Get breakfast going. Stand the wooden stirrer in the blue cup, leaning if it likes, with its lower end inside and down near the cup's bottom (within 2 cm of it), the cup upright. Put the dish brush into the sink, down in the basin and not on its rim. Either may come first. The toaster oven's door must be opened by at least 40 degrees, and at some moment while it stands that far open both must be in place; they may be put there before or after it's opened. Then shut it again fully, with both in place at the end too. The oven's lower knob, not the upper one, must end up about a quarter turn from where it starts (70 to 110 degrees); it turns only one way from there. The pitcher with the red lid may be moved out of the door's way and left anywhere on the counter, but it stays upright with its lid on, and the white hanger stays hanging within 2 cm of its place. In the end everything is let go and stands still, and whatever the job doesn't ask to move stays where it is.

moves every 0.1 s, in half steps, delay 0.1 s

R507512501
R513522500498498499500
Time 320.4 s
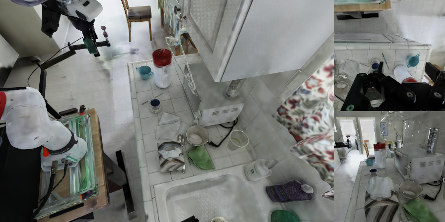C556 R427598396497598522475478594084e336547308

R532552502497496497500
R549578503495492496500
R572614504492490494500
R587638504489486494500
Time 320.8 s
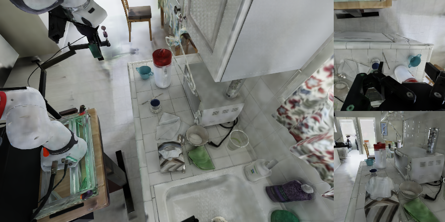C556 R430604396497598522474478594084e338546309

R597654504488486493500
R601660502487484494500
R603662503487484494500
R603660503487484494500
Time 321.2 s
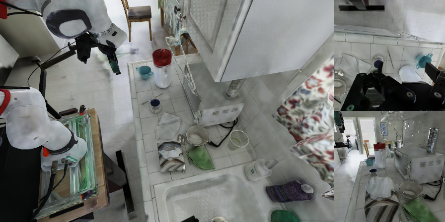C556 R444629396500599517467484593084e349540316

R604660505488484493500
R603660506488484493500
R603662506488482493500
R603662509488482496500
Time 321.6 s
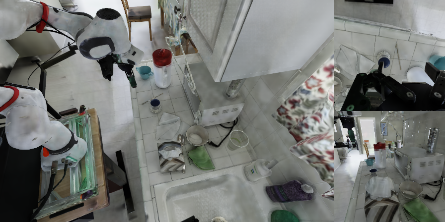C556 R456649396503599512462490592084e365536326

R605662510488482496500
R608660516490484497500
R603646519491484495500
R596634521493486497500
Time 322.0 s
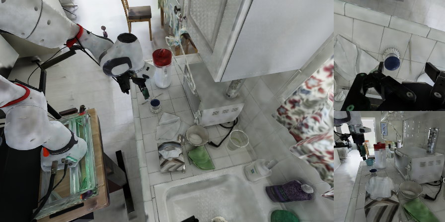C556 R468671395505600507455496589084e387536337

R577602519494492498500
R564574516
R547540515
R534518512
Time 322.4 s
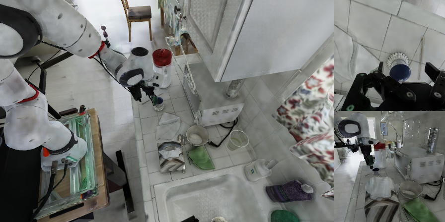C556 R477687396505600504450499587084e404542344

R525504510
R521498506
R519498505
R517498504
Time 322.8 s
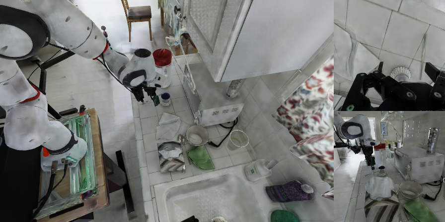C556 R479688397505600504450499587084e407543345

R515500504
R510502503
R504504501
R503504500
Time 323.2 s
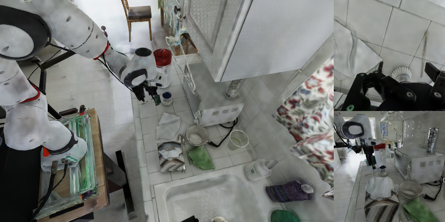C556 R480688398506600504451500587084e408544345

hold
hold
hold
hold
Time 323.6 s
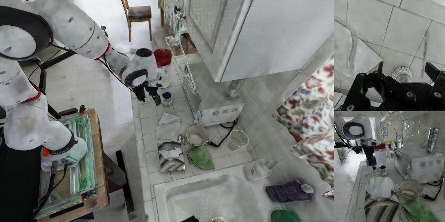C556 R481688398506600504451500587084e408544345

hold
R506498505504490495500
R514498511506482492500
R532500524513460484500
R545504534516442480500
R562508545521426474500
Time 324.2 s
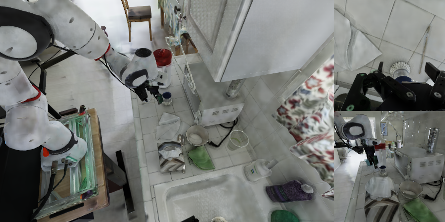C556 R484687400511599508442500582084e410545345

R569510551525418469500
R571520555524422470500
R570528554521430474500
R556542548517450483500
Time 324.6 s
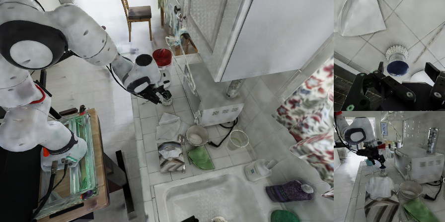C556 R493688407520595525416504554084e418548342

R543550545512466489500
R528546538508480493500
R518536532505488497500
R510520523503492497500
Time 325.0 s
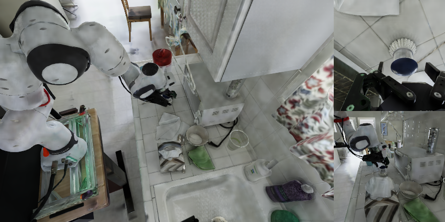C556 R499695412520592533409506541084e428555340

R506508515501494496500
R505500509501494496500
R503498505500494497500
R503498503500494497460
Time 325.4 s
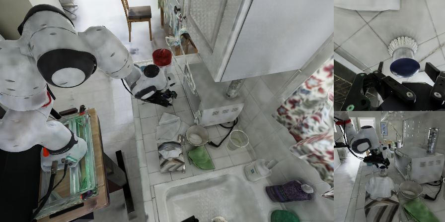C556 R500696414520592534409505540084e431558340

R503498503500494497460
R502500501500496497460
R500500503498498499460
R499500502500498500460
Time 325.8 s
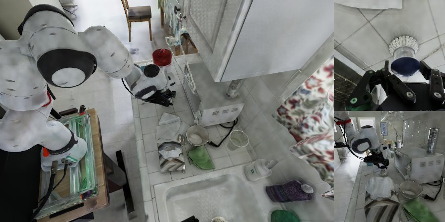C556 R500696414521592535408506538059e431558340

R499502502500500500460
R500502500500500500460
R500502500500500500460
hold
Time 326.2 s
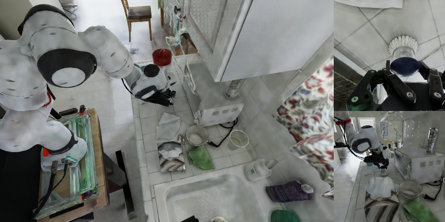C556 R500696414521592535408507537059e431558340

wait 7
R497492497
R497482495
R494460485499504502490
R490436474
R490410446498516506490
R487392415494528511490
R485392372491546518490
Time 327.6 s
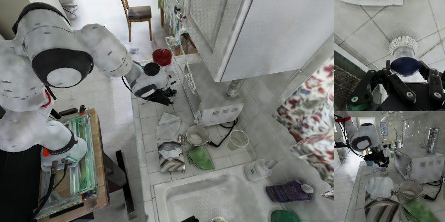C556 R502691413521591536409505542059e428555338

R484398345487562523490
R485410325486574527490
R487420319485580529490
R502430319488576524490
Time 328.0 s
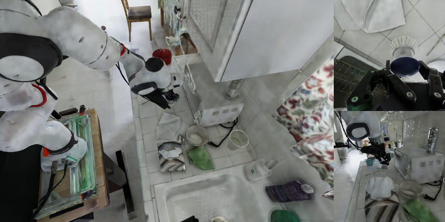C556 R505679394520594527424497565059e416546333

R519438325492574519490
R539448334497564510490
R555456344502556504490
R571460355504550498490
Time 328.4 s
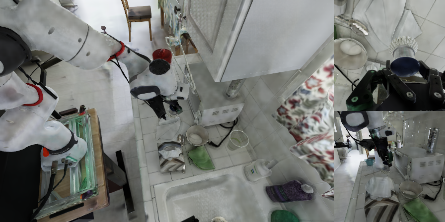C556 R512671370521596518450495586059e408542331

R584462362507546495490
R594462368509544492490
R602468371512542492490
R609472372512542492490
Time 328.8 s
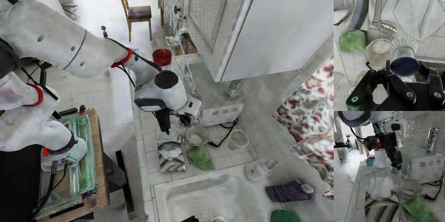C556 R524666348529595515469494595059e410542327

R613474373512542489490
R613482373510540490490
R612490375509538492490
R604512375504534495490
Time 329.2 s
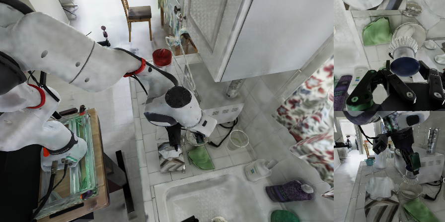C556 R541663326537592512489491599059e417547321

R599530374501530498490
R592556374496526502490
R588574373491520505490
R585586373487518510490
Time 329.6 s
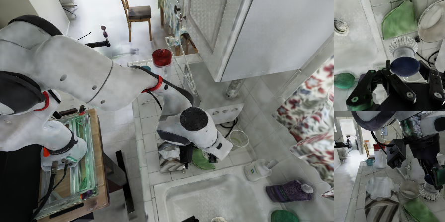C556 R553669307539592507501492600059e428555316

R584592375486516511490
R575582388487514510490
R569570399487514510490
R556546422491512508490
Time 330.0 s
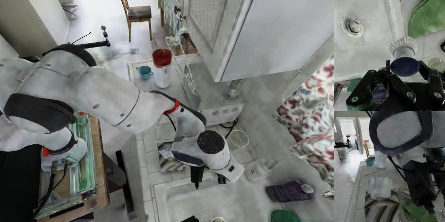C556 R561682292536593499506499600059e438566313

R543526440492510507490
R530506463496508505490
R517492475497508503490
R508484483499506504490
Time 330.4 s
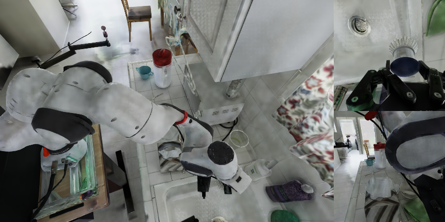C556 R567690284535594495508502600059e445575311

R503482487499506504490
R500482487499506504490
R497484487499506504490
R497486487499506504490
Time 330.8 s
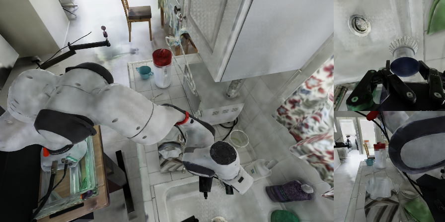C556 R568689284534594495508502600059e445576311

R495490491
R497494495
R496496499
R496498499
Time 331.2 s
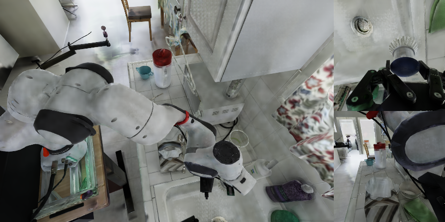C556 R568688283533594494511503599059e445576311

R496498502
R496498502
R497498503
R497498503
R497498503
R497498503
R497498503
R496498502
R496498502
R496500502
R496500502
R496502502
R496502499
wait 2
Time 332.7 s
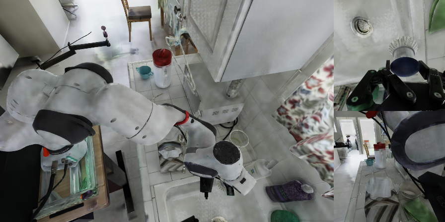C556 R568688283532594494511503599059e445576311

hold
hold
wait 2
R507510498496498499490
R512522494494496501490
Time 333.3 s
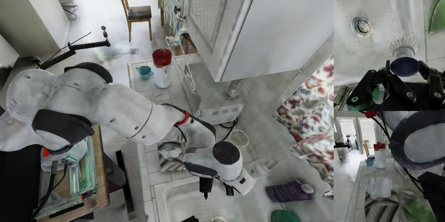C556 R568688283532595494511503599059e445575311

R520550485492496501490
R529578474490496502490
R528606459493496502490
R533626444497498503490
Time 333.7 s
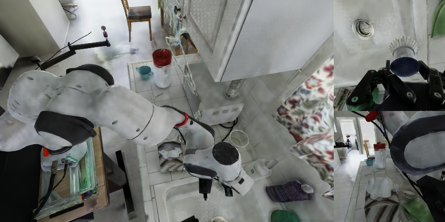C556 R566694281529595492509505599059e446579309

R530634434504500501490
R526636426508504499490
R524634426514504499490
R521632430518506497490
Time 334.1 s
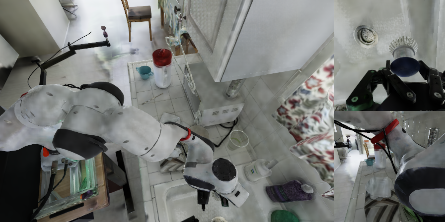C556 R565712272526596494509504600059e450592304

R520630437520504498490
R519630441519500495490
R519624448513486490490
R519622454507472485490
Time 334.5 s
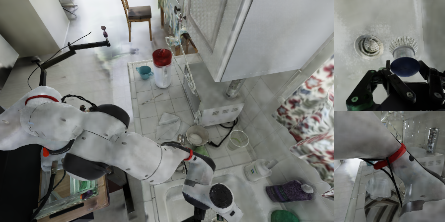C556 R563726263525597500509497600059e451605296

R519608467499462482490
R523592475495460478490
R525568485494470479490
R524548489495482483490
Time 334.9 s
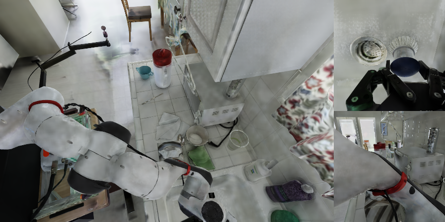C556 R562740259529595506491496600059e449617290

R525530492496492489490
R522520492496496492490
R521516494498498493525
R516516493497500495525
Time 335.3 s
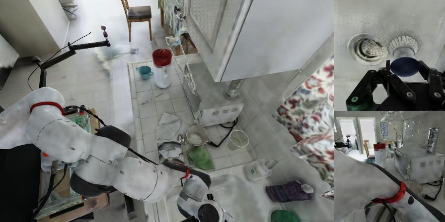C556 R563743258532594507485497599059e448622289

R513518493498500496525
R512520492498500496519
R512520494498500496511
R512512494
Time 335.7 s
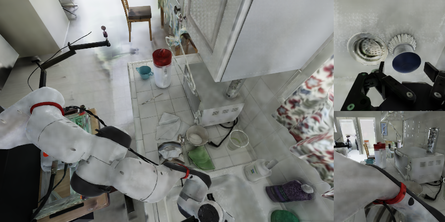C556 R563744258533594507485498599082e448623289

R513502493
R512494494
R510490498
R504492501
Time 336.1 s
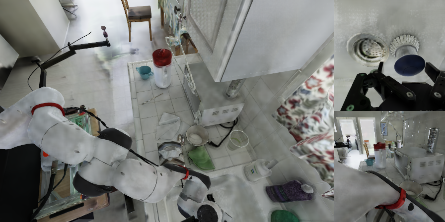C556 R564746257534594507485498599084e448627290

R499496502
R496500502
R494500501
R494500501
R494500501
R494500501
R494500501
R494500501
R494500501
R494500501
R496498499
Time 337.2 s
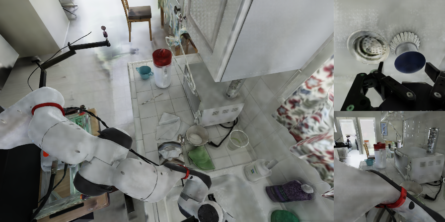C556 R565745258535594507485499599084e448627290

R496498499
R498496499
R498496499
R500496500
R500496500
R499496502
hold
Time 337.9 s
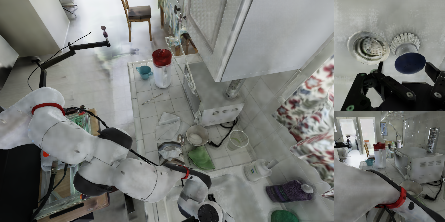C556 R565745257535594506484499599084e448627290

hold
hold
hold
hold
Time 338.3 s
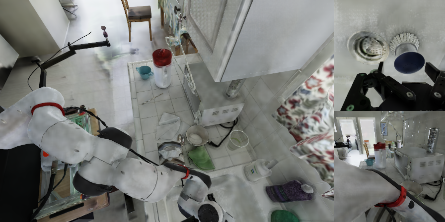C556 R565745258534594507484499599084e448626290

hold
R503492500502508501500
R504484501503512503500
R507462508507524508500
R507444516508532512500
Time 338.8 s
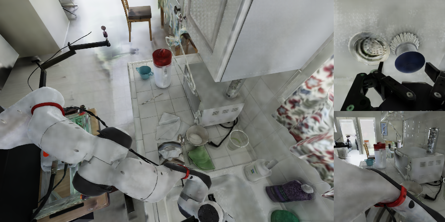C556 R565744257534594506488498599084e449625290

R511416534507536516500
R512392548505534517500
R514374565498524512500
R511364578492514509500
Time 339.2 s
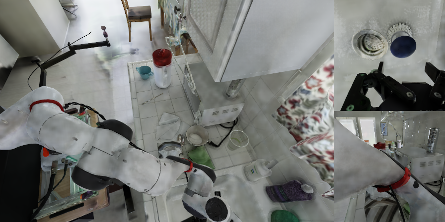C556 R568733259531595502505496600084e451616294

R505362586488506506500
R501362588485500503500
R493364592483496502500
R486366594483494499500
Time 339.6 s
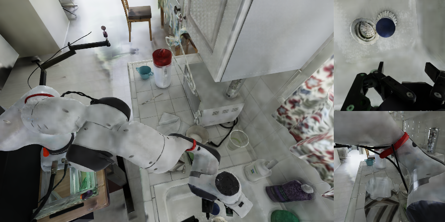C556 R573712271531595495509502600084e452598303

R468372600490494497500
R454376607497492495500
R432380615507492495500
R417382621512490494500
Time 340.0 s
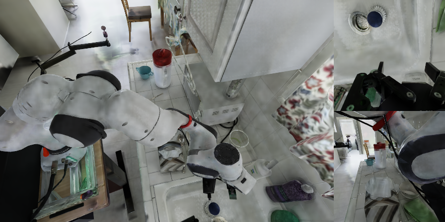C556 R571690286535594493507505600084e446578313

R410382630518490494500
R406382638522490492500
R404390638522488492500
R402400637519486492500
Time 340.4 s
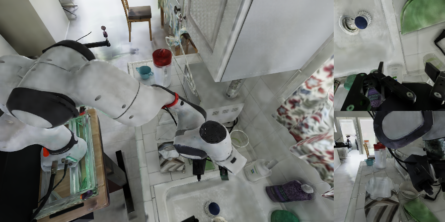C556 R561675301538593501506497600084e436562316

R399432634512484494500
R399462634508482496500
R396504637501480498500
R395534639497480500500
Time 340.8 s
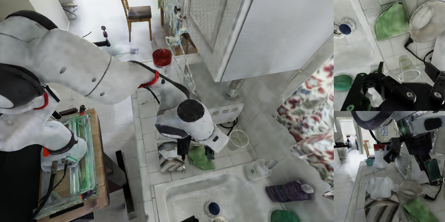C556 R547666320539591509501490599084e423550320

R395556639496480502471
R398564641495480503471
R401564644493480502473
R405562642493480502483
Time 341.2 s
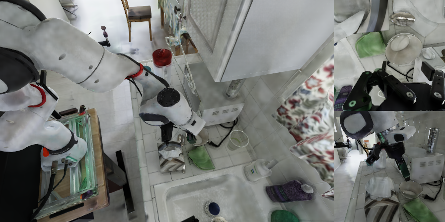C556 R530675339536593511493491599068e417546326

R407560641492480501491
R411556639493480499500
R417548644495480496500
R423542649498478493500
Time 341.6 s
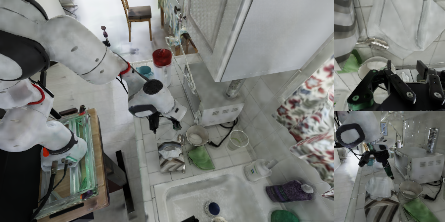C556 R514685359534594511485494599054e416546334

R431532655500476487500
R437526660503472484500
R442524667502470481500
R444526668504470480500
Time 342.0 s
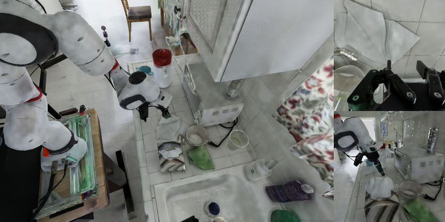C556 R500689380537592515474495596054e414546345

R447528671504470480500
R447530671504472480500
R448530672504472480500
R448532672505472478500
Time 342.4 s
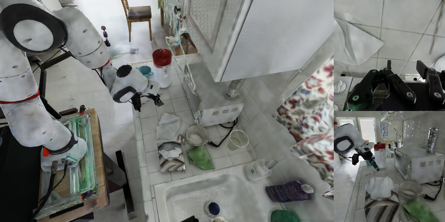C556 R489691402543588523461495592054e410549357

R451532674503470477500
R455534677503470477500
R465532664502472478500
R472532652501474480500
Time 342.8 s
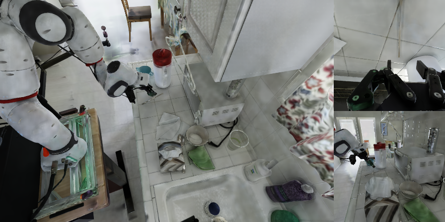C556 R476693427547582533448495586054e406555370

R487528621499480482500
R499526597500484484500
R509522569497488487500
R515520551498490490500
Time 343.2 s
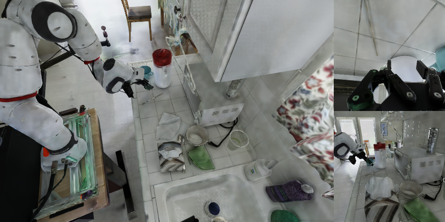C556 R472694437549579537443497582054e403559377

R516516541496492492500
R515514538498492493500
R513514538498492493500
R510514539497492495500
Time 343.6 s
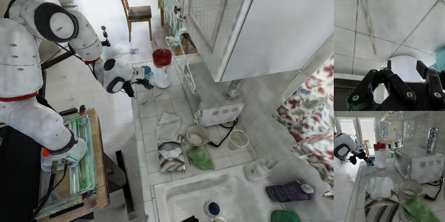C556 R472695439549579537442498581054e402561379

R509512536498494496500
R507510529
R506504521
R505500509
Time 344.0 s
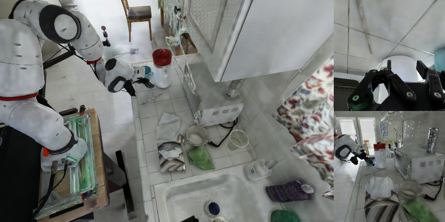C556 R473697442550578537440500580054e403563381

R502496501
R500494497
R498494493
R497496495
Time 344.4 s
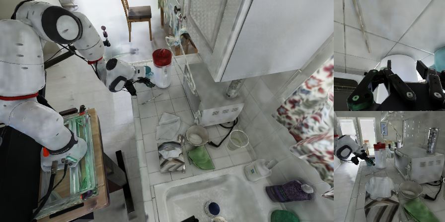C556 R474697444550578538440500580054e403564382

R497496495
R497496495
R497496495
R497496495
R497496495
R497496495
R497496495
R497498495
R498498496
hold
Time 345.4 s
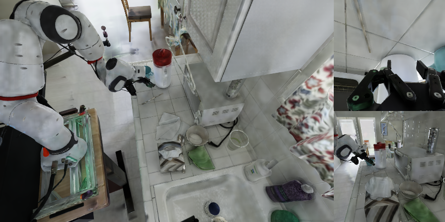C556 R474697443550578537440500580054e403563382

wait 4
R503508505
R507514508
R517530517
R527544527
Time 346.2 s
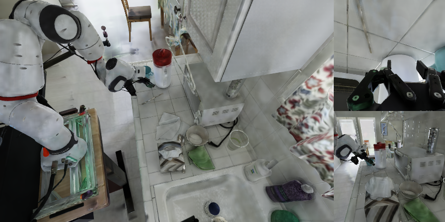C556 R474697442550579537440500580054e403563382

R541554538
R552558547
R562552548
R569542548503494497500
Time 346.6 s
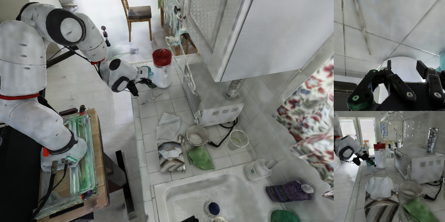C556 R477701445549579536440500580054e406566383

R573530546503490497500
R577524545504486498500
R578520543504486498500
R578518543504486498500e563544492
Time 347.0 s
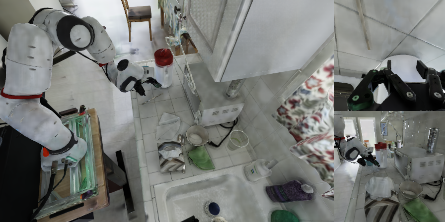C556 R487703449548579539436500577054e412571383

R575518548503488497500
R567520554503492497500
R560522566504502498500
R552522576506508499500
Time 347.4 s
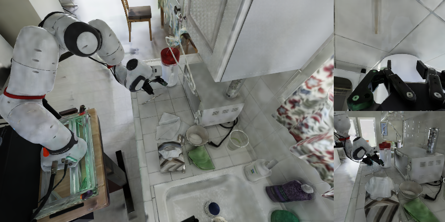C556 R497702453546579541433501574054e418574382

R549522579506512499500
R549522576504516498500
R542522565504514495500
R534522556504512495500
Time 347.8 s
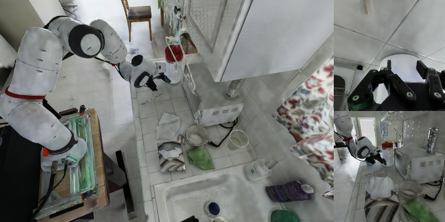C556 R502703459547579539436500577054e418577384

R523522542504508495500
R517522529503506497500
R515520523503504497500
R513516519
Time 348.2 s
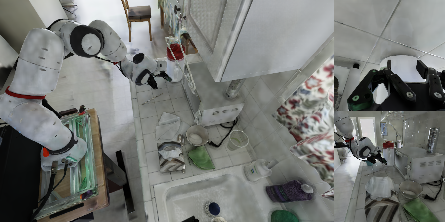C556 R504703463549578538438500579054e416580388

R512516517
R512516517
R509516515
R506512512
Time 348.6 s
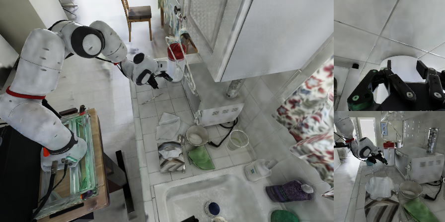C556 R505704464550578538439500579054e416582389

R504508508
R502500504
R502496501
R501494498
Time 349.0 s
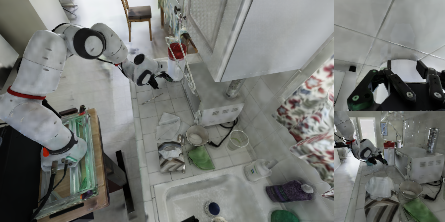C556 R505706465550578538439500580054e415585390

R500494497
R498494496
R498496496
R497496497
R497496497
R497496497
R498496496
R497496495
R497498495
R497498495
R492490491
R488480490
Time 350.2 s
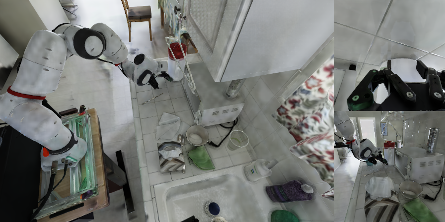C556 R506705466551577538439500580054e415584390

R472462480499502504500
R456446472499504507500
R424440457495512519500
R396438441492518529500
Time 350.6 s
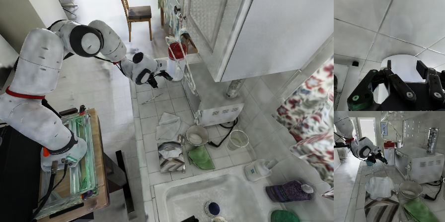C556 R504701464551577538441499580054e413580388

R382456414479520545500
R376470392473518555500
R401480358462508562465
R430486335457500563465
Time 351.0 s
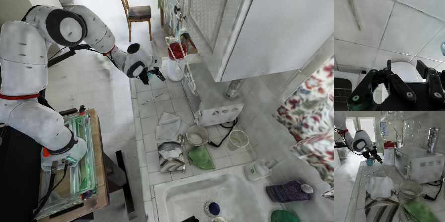C556 R490696454537589527448495586053e406566382

R460488334456490557468
R479488344460484550477
R489492380468482536486
R491496416476484527494
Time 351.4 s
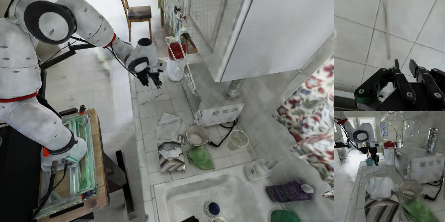C556 R484694432509599509449497586023e407556371

R492500455483486515500
R497500482488490508500
R501500496492492504500
R506498499493492502500
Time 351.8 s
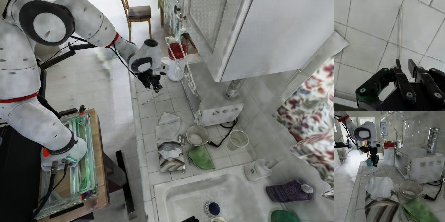C556 R482694424501600503446498584020e408554368

R507498501494492501500
R507498501494492501500
R507498501496494502500
R507500501
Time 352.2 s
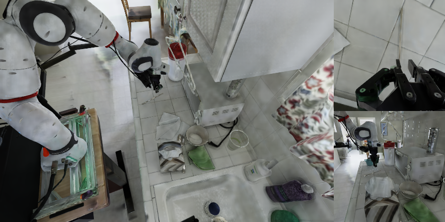C556 R482694424500600501444499583020e408554368

R507504501
R507506498
R505508497
R504508498
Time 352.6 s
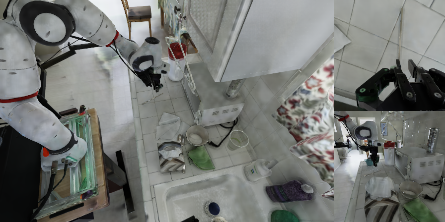C556 R482693424500600500443500582020e408555368

R503506500
hold
hold
hold
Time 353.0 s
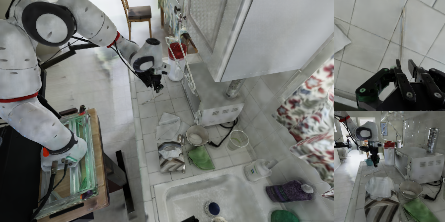C556 R483694423500600500443500582020e409555369

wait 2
R500510503
R502524504
R507550508
R511574512
R514578511
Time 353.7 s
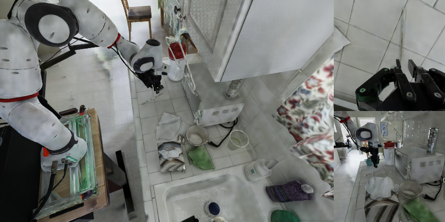C556 R483697423499600499443500582020e410557370

R513572513
R510554513
R509534515
R507518513506502499500
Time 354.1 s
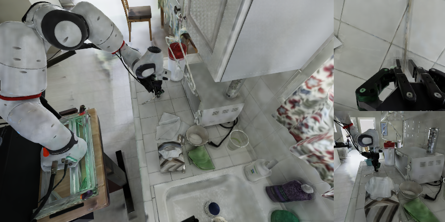C556 R483707423499600498442502582020e414562374

R506508512506502499500
R504504511506502499500
R504502508506504499500
R501502508506504499500
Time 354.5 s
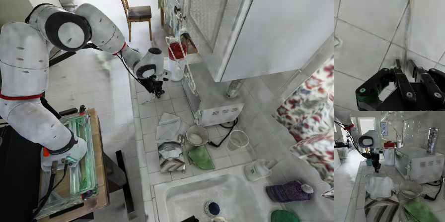C556 R484708424499600498442501582020e415564375

R501504508506504499500
R501504508
R501504506
hold
hold
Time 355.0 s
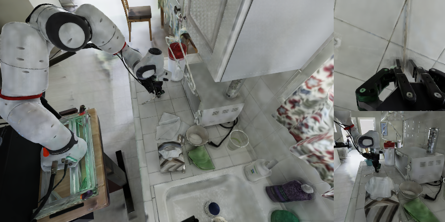C556 R484709425500600500443500582020e415564375

hold
hold
hold
R497500497498498499480
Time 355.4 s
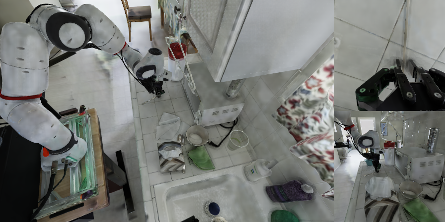C556 R484709425500600500444500583020e415564375

R497498497498498499480
R497498497498500499483
R497500497498500499491
R497498497
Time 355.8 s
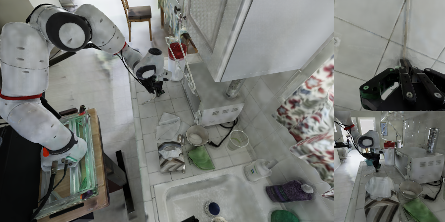C556 R485709425500600500443500582003e415564375

R497498497
R497498497
R497498497
R497498497
R497498497
R497498497
R498498496
R497498495
R498498496
R498498496
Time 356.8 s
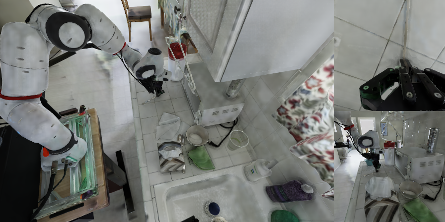C556 R484709426500600500443500582003e414564375

R498498496
R498498496
R498498496
R498488496
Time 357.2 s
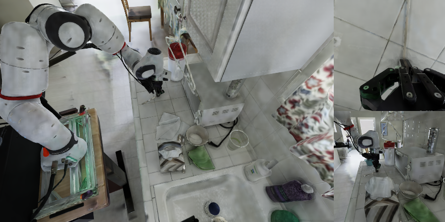C556 R484709426501600500443500582003e414564376

R498478496
R497456507503498500496
R496432520504496498496
R490410554509492492496
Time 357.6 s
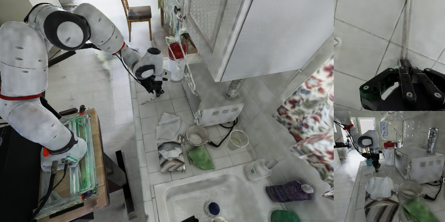C556 R484707425501600500443501582003e413563375

R483396581513488487496
R471400618518482478496
R467408643523478472496
R464418656526476467496
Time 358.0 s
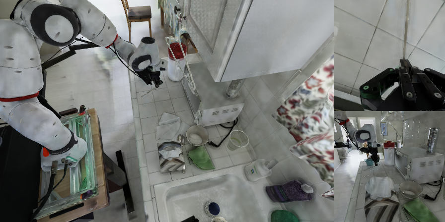C556 R482695438509599507438500578003e408558373

R466424660528476466496
R474424656531476466496
R480418651531478466496
R488412645535478466496
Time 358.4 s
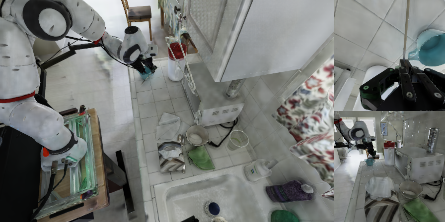C556 R474683465526593526427501569003e400556376

R495406643536480465496
R501412629535482469496
R505422617531484471496
R513442593523488478496
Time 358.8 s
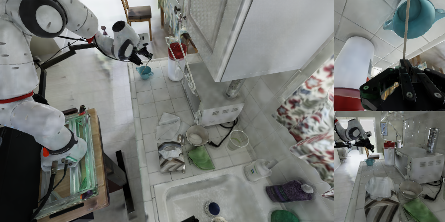C556 R471671481535583543421501562003e396556378

R519460575517492483496
R522478552509496489496
R527488537506498492496
R526494529504498495496
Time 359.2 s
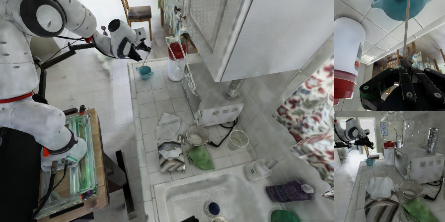C556 R469665489538577551419501558003e395557379

R525496523
R525496523
R525496523
R522498520
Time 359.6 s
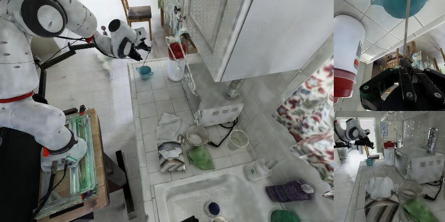C556 R470665490539576552419502558003e395558380

R516500515
R508502509
R502500504
hold
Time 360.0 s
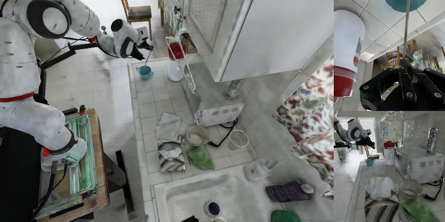C556 R473665492539575553419502558003e397560381

R494496498
R495496496
R497498495
R497498495
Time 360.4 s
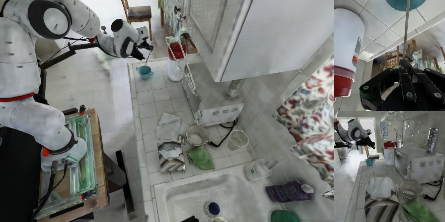C556 R473665493539575553418502558003e397560381

R497498495
R497498495
R497498495
R497498495
R495508493
R493520492
R492546488
R489572486
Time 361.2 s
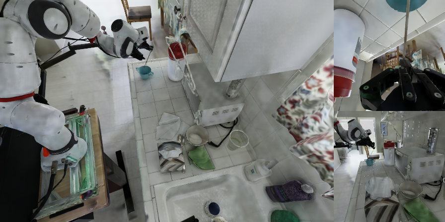C556 R473666492539576552418502558003e397560382

R487588484
R490598484
R491588485
R494576485
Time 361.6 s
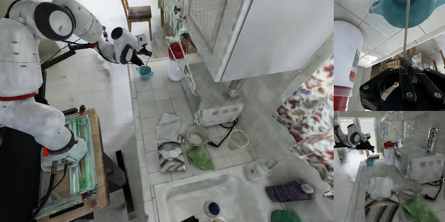C556 R470676490539576552418503557003e398563384

R498552490
R499536494503506500496
R501520498504506501496
R502510501504506501496
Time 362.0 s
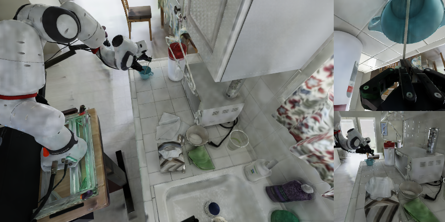C556 R469684488539576552417504556003e399567387

R502506501504506501526
R502506501504506501526
R502506501504506501525
R502506501504506501516
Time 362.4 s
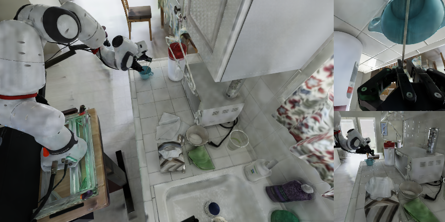C556 R469684488539576552417504556017e399568387

R499508502503504500508
R499508502
R500506500
hold
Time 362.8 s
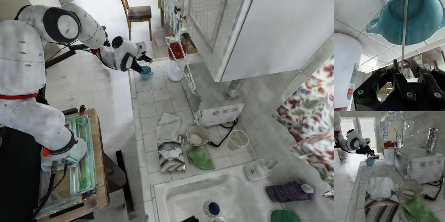C556 R469685488540576552418503558030e398568388

R504498501
R504496501
R502496501
hold
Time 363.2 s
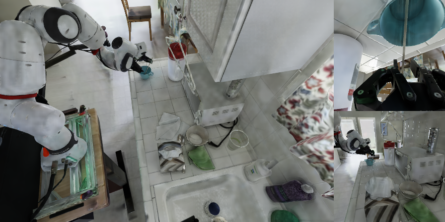C556 R469686488540575552419503558030e398569388

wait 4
R498490496
R493484492
R485466475
R474448459496498502500
R467426427489496504500
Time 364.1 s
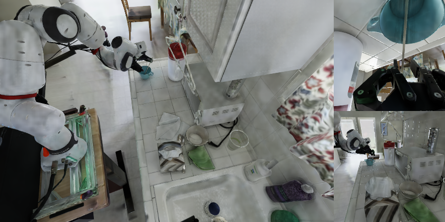C556 R469683488541575553419503558030e397566386

R461410396481492505500
R463398365467484506500
R465392340457476506500
R467390324448472507500
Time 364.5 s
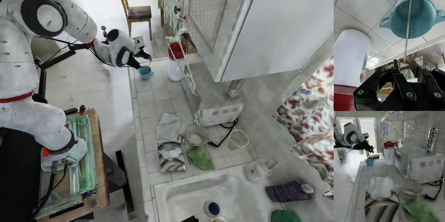C556 R468672479539579548417507556030e393556378

R469392313445470507500
R478412317445472502508
R487432325445476494508
R510468338445484482506
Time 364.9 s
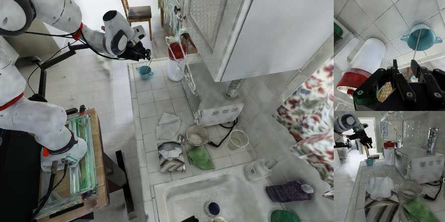C556 R469656456534589530412520543035e390542357

R529498353449492471500
R552528369452500458500
R567546382451504450500
R579554389453508444500
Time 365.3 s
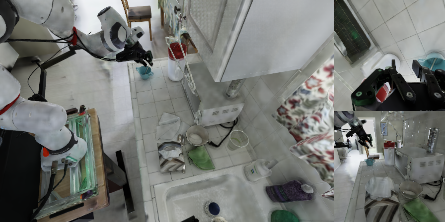C556 R475654435547588509415543532038e390539347

R592556397454508439500
R600550408458504438500
R604542417462498436500
R611524433470488432500
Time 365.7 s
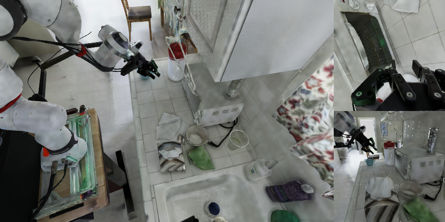C556 R487661419570570489433571522038e390541353

R615510444476480431500
R618496456481472431500
R616488465484466433500
R602488472488464442500
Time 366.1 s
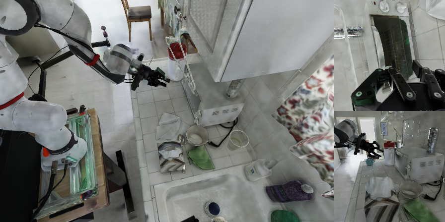C556 R503662409590542489459591508038e392546363

R587492478490466448500e524546563
R564500485493474461500
R544506490494480472500
R523510498497486485500
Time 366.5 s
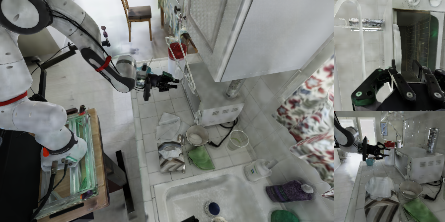C556 R516659405598517501483598500038e394551371

R510510503496490492500
R503510505498492496500
R503508505500494497500
R503508505498494499500
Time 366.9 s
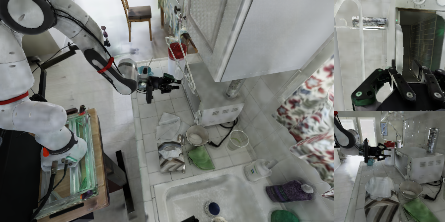C556 R518660404599513504487599498038e395553374

R503508503
R503508500
R503508497
R501506498
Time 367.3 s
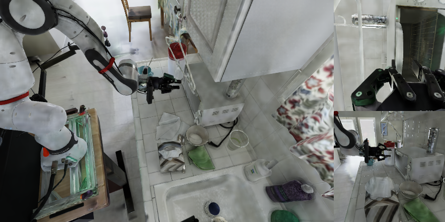C556 R519660405599513506488599497038e395553374

hold
hold
hold
hold
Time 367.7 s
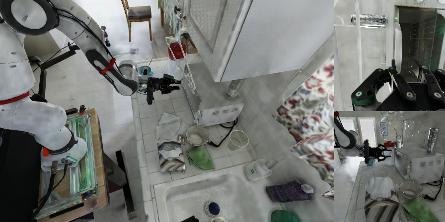C556 R519661405599513506488599497038e396553374

hold
R512498502
R523498500
R550500502
R573504502
R581510504
R582514507
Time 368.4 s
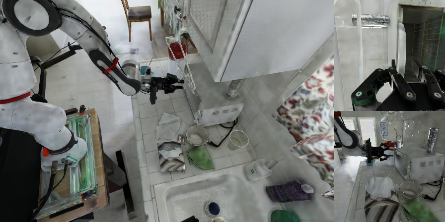C556 R524659405599511506489599497038e398555375

R562516509
R544516512
R524516512
R514512511
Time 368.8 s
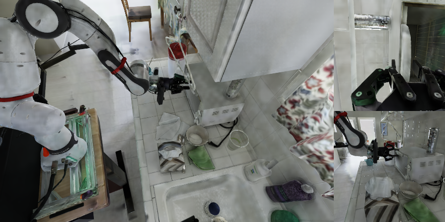C556 R533660404599511506489599497038e402559378

R507510508
R505508507
R503506505502500504462
R505506504502500504462
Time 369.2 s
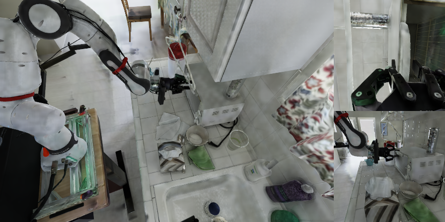C556 R534661405599511506489599497036e402560379

R505504504500500503465
R504504501500500503474
R504498501500500500480
R504498501500500500480
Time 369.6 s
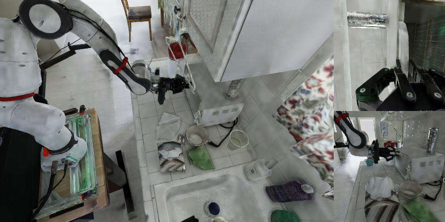C556 R534662405599512506488599498019e402560379

R504498501500500500480
R504498501
R504498501
R504498501
R504498501
R497500500500500497490
R491500498501500496490
R475504495503500487490
R458508492504500480490
R435514488504500473490
R416522483505500468490e471526539
R403532480505502471490e469534544
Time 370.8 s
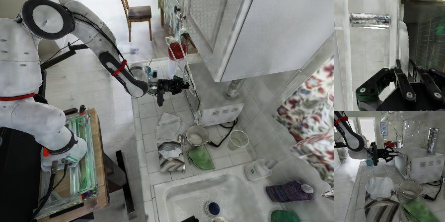C556 R531662405600503507497600500019e402562381

R395542480504502473490
R394554478504502480521
R395564480501502483520
R405568480499500489520
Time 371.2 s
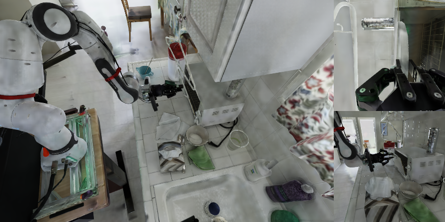C556 R521666403599488506512599504023e399568387

R421560483499500489513
R444540486498500490505
R464522487499502492500
R479508491498502493500
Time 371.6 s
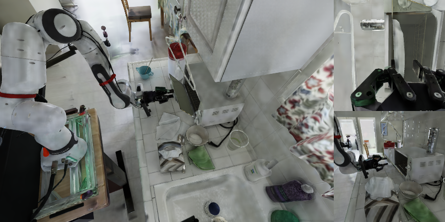C556 R510675401599485507515599504040e396574393

R489500491
R493496492
R493494492
R493494492
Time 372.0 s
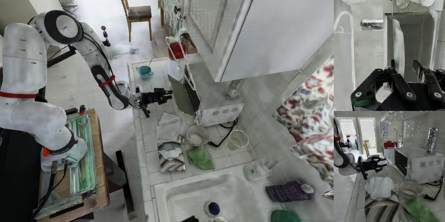C556 R509676401598484507515599504040e395576394

R493494492
R493494492
R495492493
R499490494
R501488496
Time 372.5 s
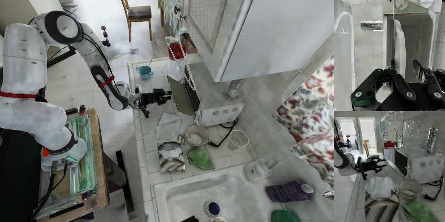C556 R508677401598484507516599504040e395577395

R503488497
R503490500
R503492500
R499496502
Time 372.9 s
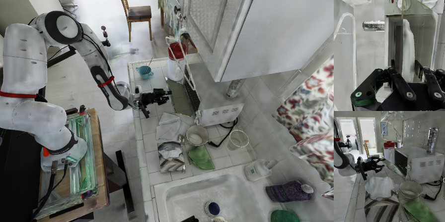C556 R508676400598482506517598503040e395577395

R499494502
R499496502
R499496502
R499496502
R499496502
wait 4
R504490501
R510482503500500503500
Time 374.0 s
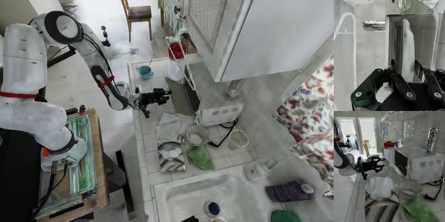C556 R508676400598482506518598503040e394577395

R531466507501500506500
R548452511500500510500
R570444515499500517500
R586442518497498523500
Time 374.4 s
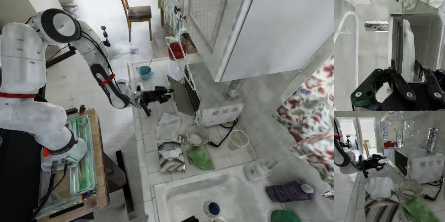C556 R513670401598483505516599502040e395573392

R597448520496498530500
R603456519495498535500
R600470517494498536500
R594480517492498535500
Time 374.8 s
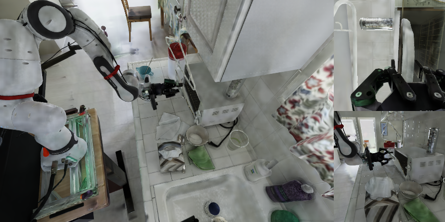C556 R524663404600495505505600501040e398565385

R577492513495498529500
R560504512494496523500e542488467
R539510509495496516500e532496480
R526512506497494510500
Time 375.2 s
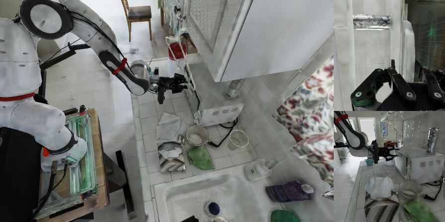C556 R534660405600508504492600499040e402560379

R515514504497494507500
R510514503498494506500
R507516503498496506500
R507516503498496506500
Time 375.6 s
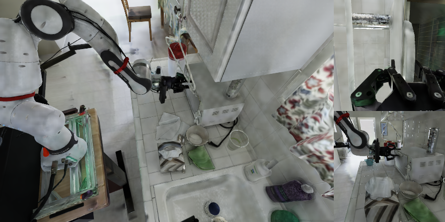C556 R536660406599510504490600498040e404560378

R507514501499496504500
R506510499
R504506498
R504502498
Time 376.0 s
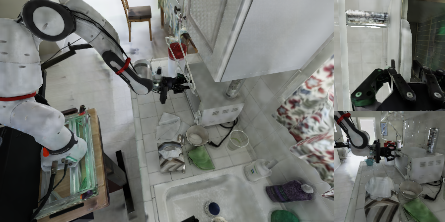C556 R536661406599512506488599497040e405560378

hold
hold
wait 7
R500498500500500500518
R496498499500500500518
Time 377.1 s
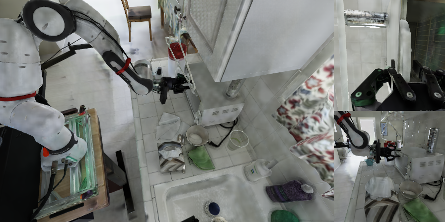C556 R536661406599512506488599497041e405560377

R483500496500500500515
R467502494500500500507
R439504489
R414506482497500500500
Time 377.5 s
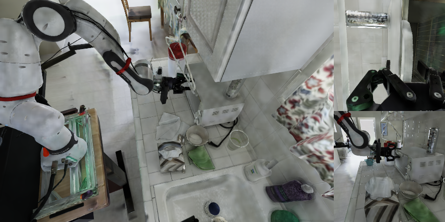C556 R537661406599512506488599497058e405560377

R401512469484498500500
R399518457473498501500
R419534437448494501500
R443546421426492502500
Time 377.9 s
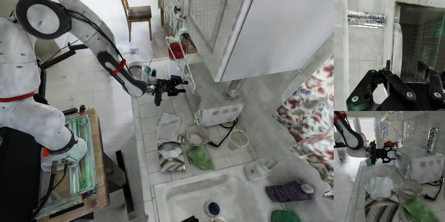C556 R528665403599514507486599490058e403558376

R472560408405488503500
R490570402391486502500
R501578400384482504463e514544540
R505582401380480505463e516554547
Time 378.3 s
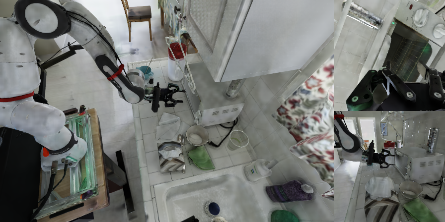C556 R525672391598519505486584448056e403559377

R505578399378478507466
R506572394379476510475
R504560406392478510483
R503550417403480509492
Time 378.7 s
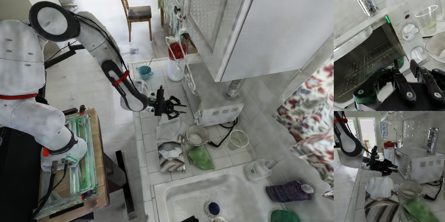C556 R527683375597526502491541409025e406566382

R501536444427484505500
R501524464445486504500e492540535
R499514486466490501500e490528525
R497506497479494501500
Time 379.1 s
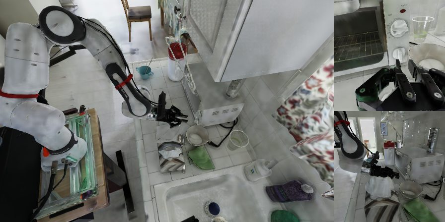C556 R528689365595530499497505400021e407571386

R495500503487496500500
R495498503491498498500
R493496502494498498500
R493498502
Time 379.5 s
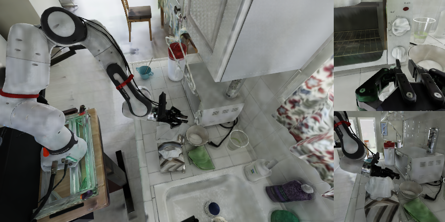C556 R528689365595530499498502400021e407572387

R493498502
R493500499
R494500495
R495500493
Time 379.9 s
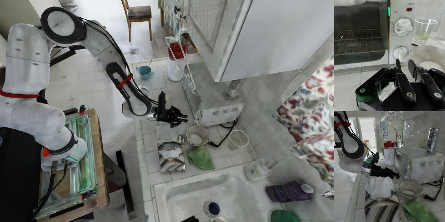C556 R528689366596530500500499400021e406573388

R496498492
R498498493
R498496496
hold
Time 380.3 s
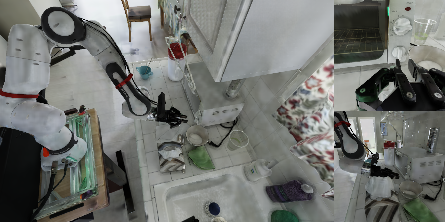C556 R528689365596529499499499400021e406574389

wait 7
R507500501
R514502501
R537508502501498496500
R557516503499496494500
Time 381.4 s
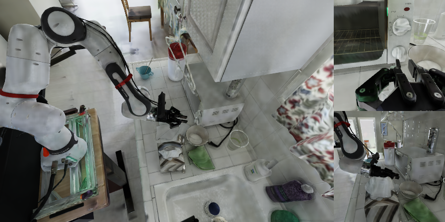C556 R528689365596529499499500400021e406574389

R574524501499496494500
R581534501
R573540502
R560542505
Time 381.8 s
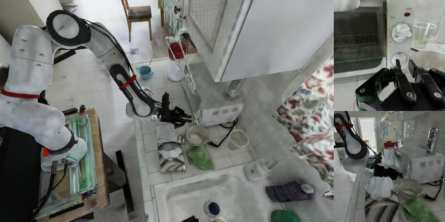C556 R535688365597526499498501400021e409576389

R545540508497494503500
R532536508499494504500
R524534509499494504500
R518530507499496504500
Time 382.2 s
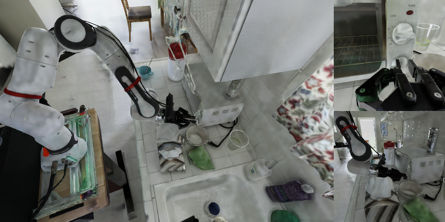C556 R540690365597524499499501400021e413580389

R516530505498496506500
R516528505498496506500
R515528504498496506500
R514526501
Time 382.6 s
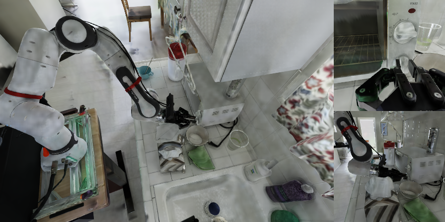C556 R540691365597525500500500400021e413581389

R510518500
R507510501
R503504503
R502496504
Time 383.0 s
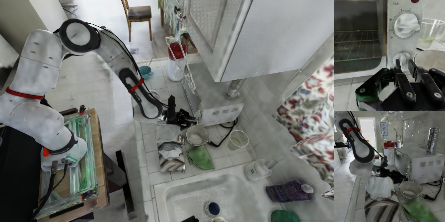C556 R541694365596527500501500400021e415583389

R503494503
R503494503
R503494503
R503494503
R503494503
R503494503
R503494503
R503494503
R503494503501500498479
R503494503501500498479
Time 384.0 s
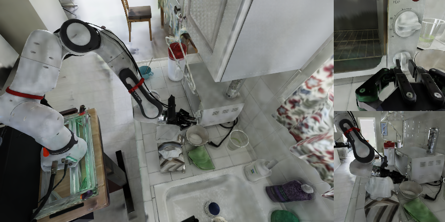C556 R541694365596527501501500400019e415583389

R503494500501500498482
R503494497500500497490
R503494500500500497491
R503494500500500497491
R503494500500500497491
R503494500
R503494500
R503494500
R503494500
R503494500510502498491
R502494501520506498491
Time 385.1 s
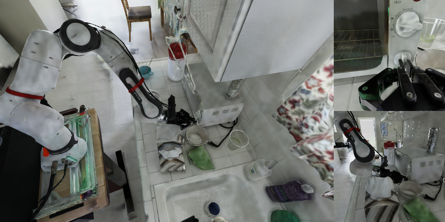C556 R541694366596527501501500400009e415583389

R502494501542512498491
R500494503562518499491
R502494504584524498491
R501494506595526500491
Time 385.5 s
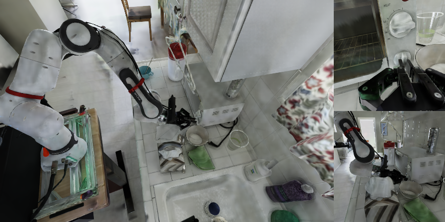C556 R541694366596527501494524403009e417581387

R501492506601528499491
R502492504604530499490
R502490504605530500490
R500490503605530500490
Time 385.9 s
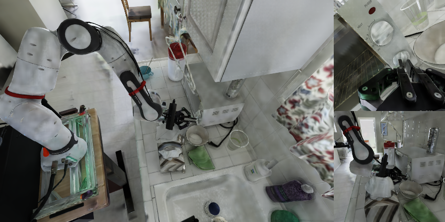C556 R541694367596528501482563424010e421576381

R502488501598528500490
R500488500594526499490
R500490500574522498490
R500492500557516497490
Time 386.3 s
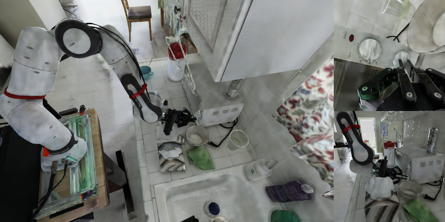C556 R541693367596529501473590466010e424571374

R500492500534510496490
R501494498518506497490
R501494498510502498521
R501494498505502497521
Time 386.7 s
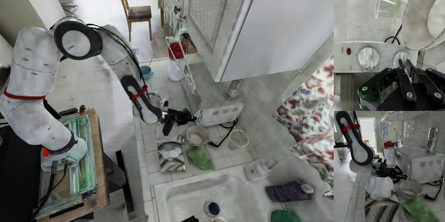C556 R541693367596529501471595484009e426570371

R501494498503500497521
R502492501501500496514
R502490504501498496505
R502490507
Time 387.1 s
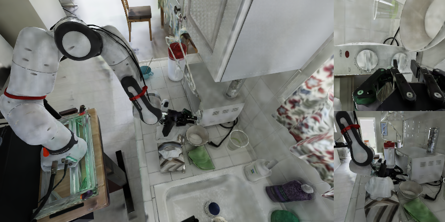C556 R541693366596530500471595486031e426570370

R501490506
R502490504
R502490504
R502490504
R502490504
R502490504
R502490504
R502490504
R502490504
R502490504
R502490504
R502490504
R502490504
R502490504
R502490504
R502490504
R502490504
R502490504
R502490504
R498488506
R493488505
R478482505
R461476504
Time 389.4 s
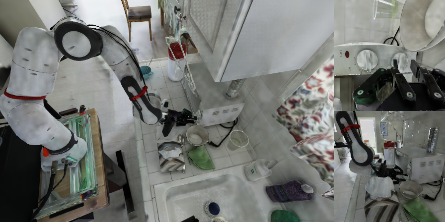C556 R541693367596529501471595487030e426569370

R435460504
R405450500
R383442498
R373434495495500503500
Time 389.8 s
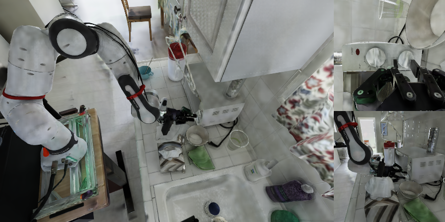C556 R539688368596526502474596488030e423566369

R387442491493500502540
R400452486493502502540
R421472483493504502540
R437490482492504504540
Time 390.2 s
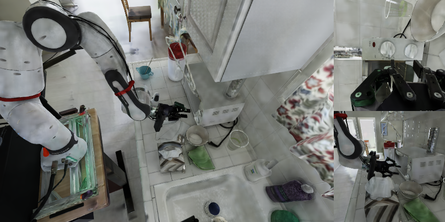C556 R529680369596526503474596489045e416557364

R450500483492504504534
R454506483492504504526
R459508484492504504518
R457510486492504504510
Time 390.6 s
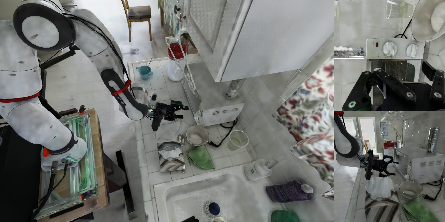C556 R527678369596527503474596488078e414554362

R463508488493502502500
R474502491
R487498494
R497496495
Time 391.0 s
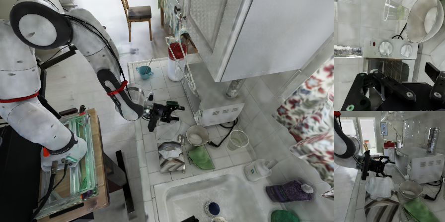C556 R522679367596528501473595486084e413553362

R504498498
R504500501
R504502501
R503502503
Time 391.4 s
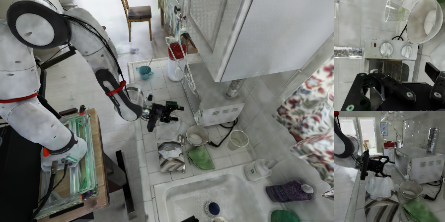C556 R522679367596528501473595485084e412552362

R503504503
R503504503
R503504503
R503504503
R503504503
R503504503
R503504503
R503504503
R503504503
R503504503
R503504503
R503504500
R503504500
R501504498
hold
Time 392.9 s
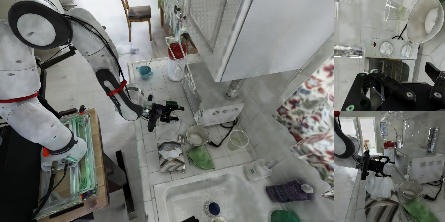C556 R522679367596527501473595485084e412553362

done
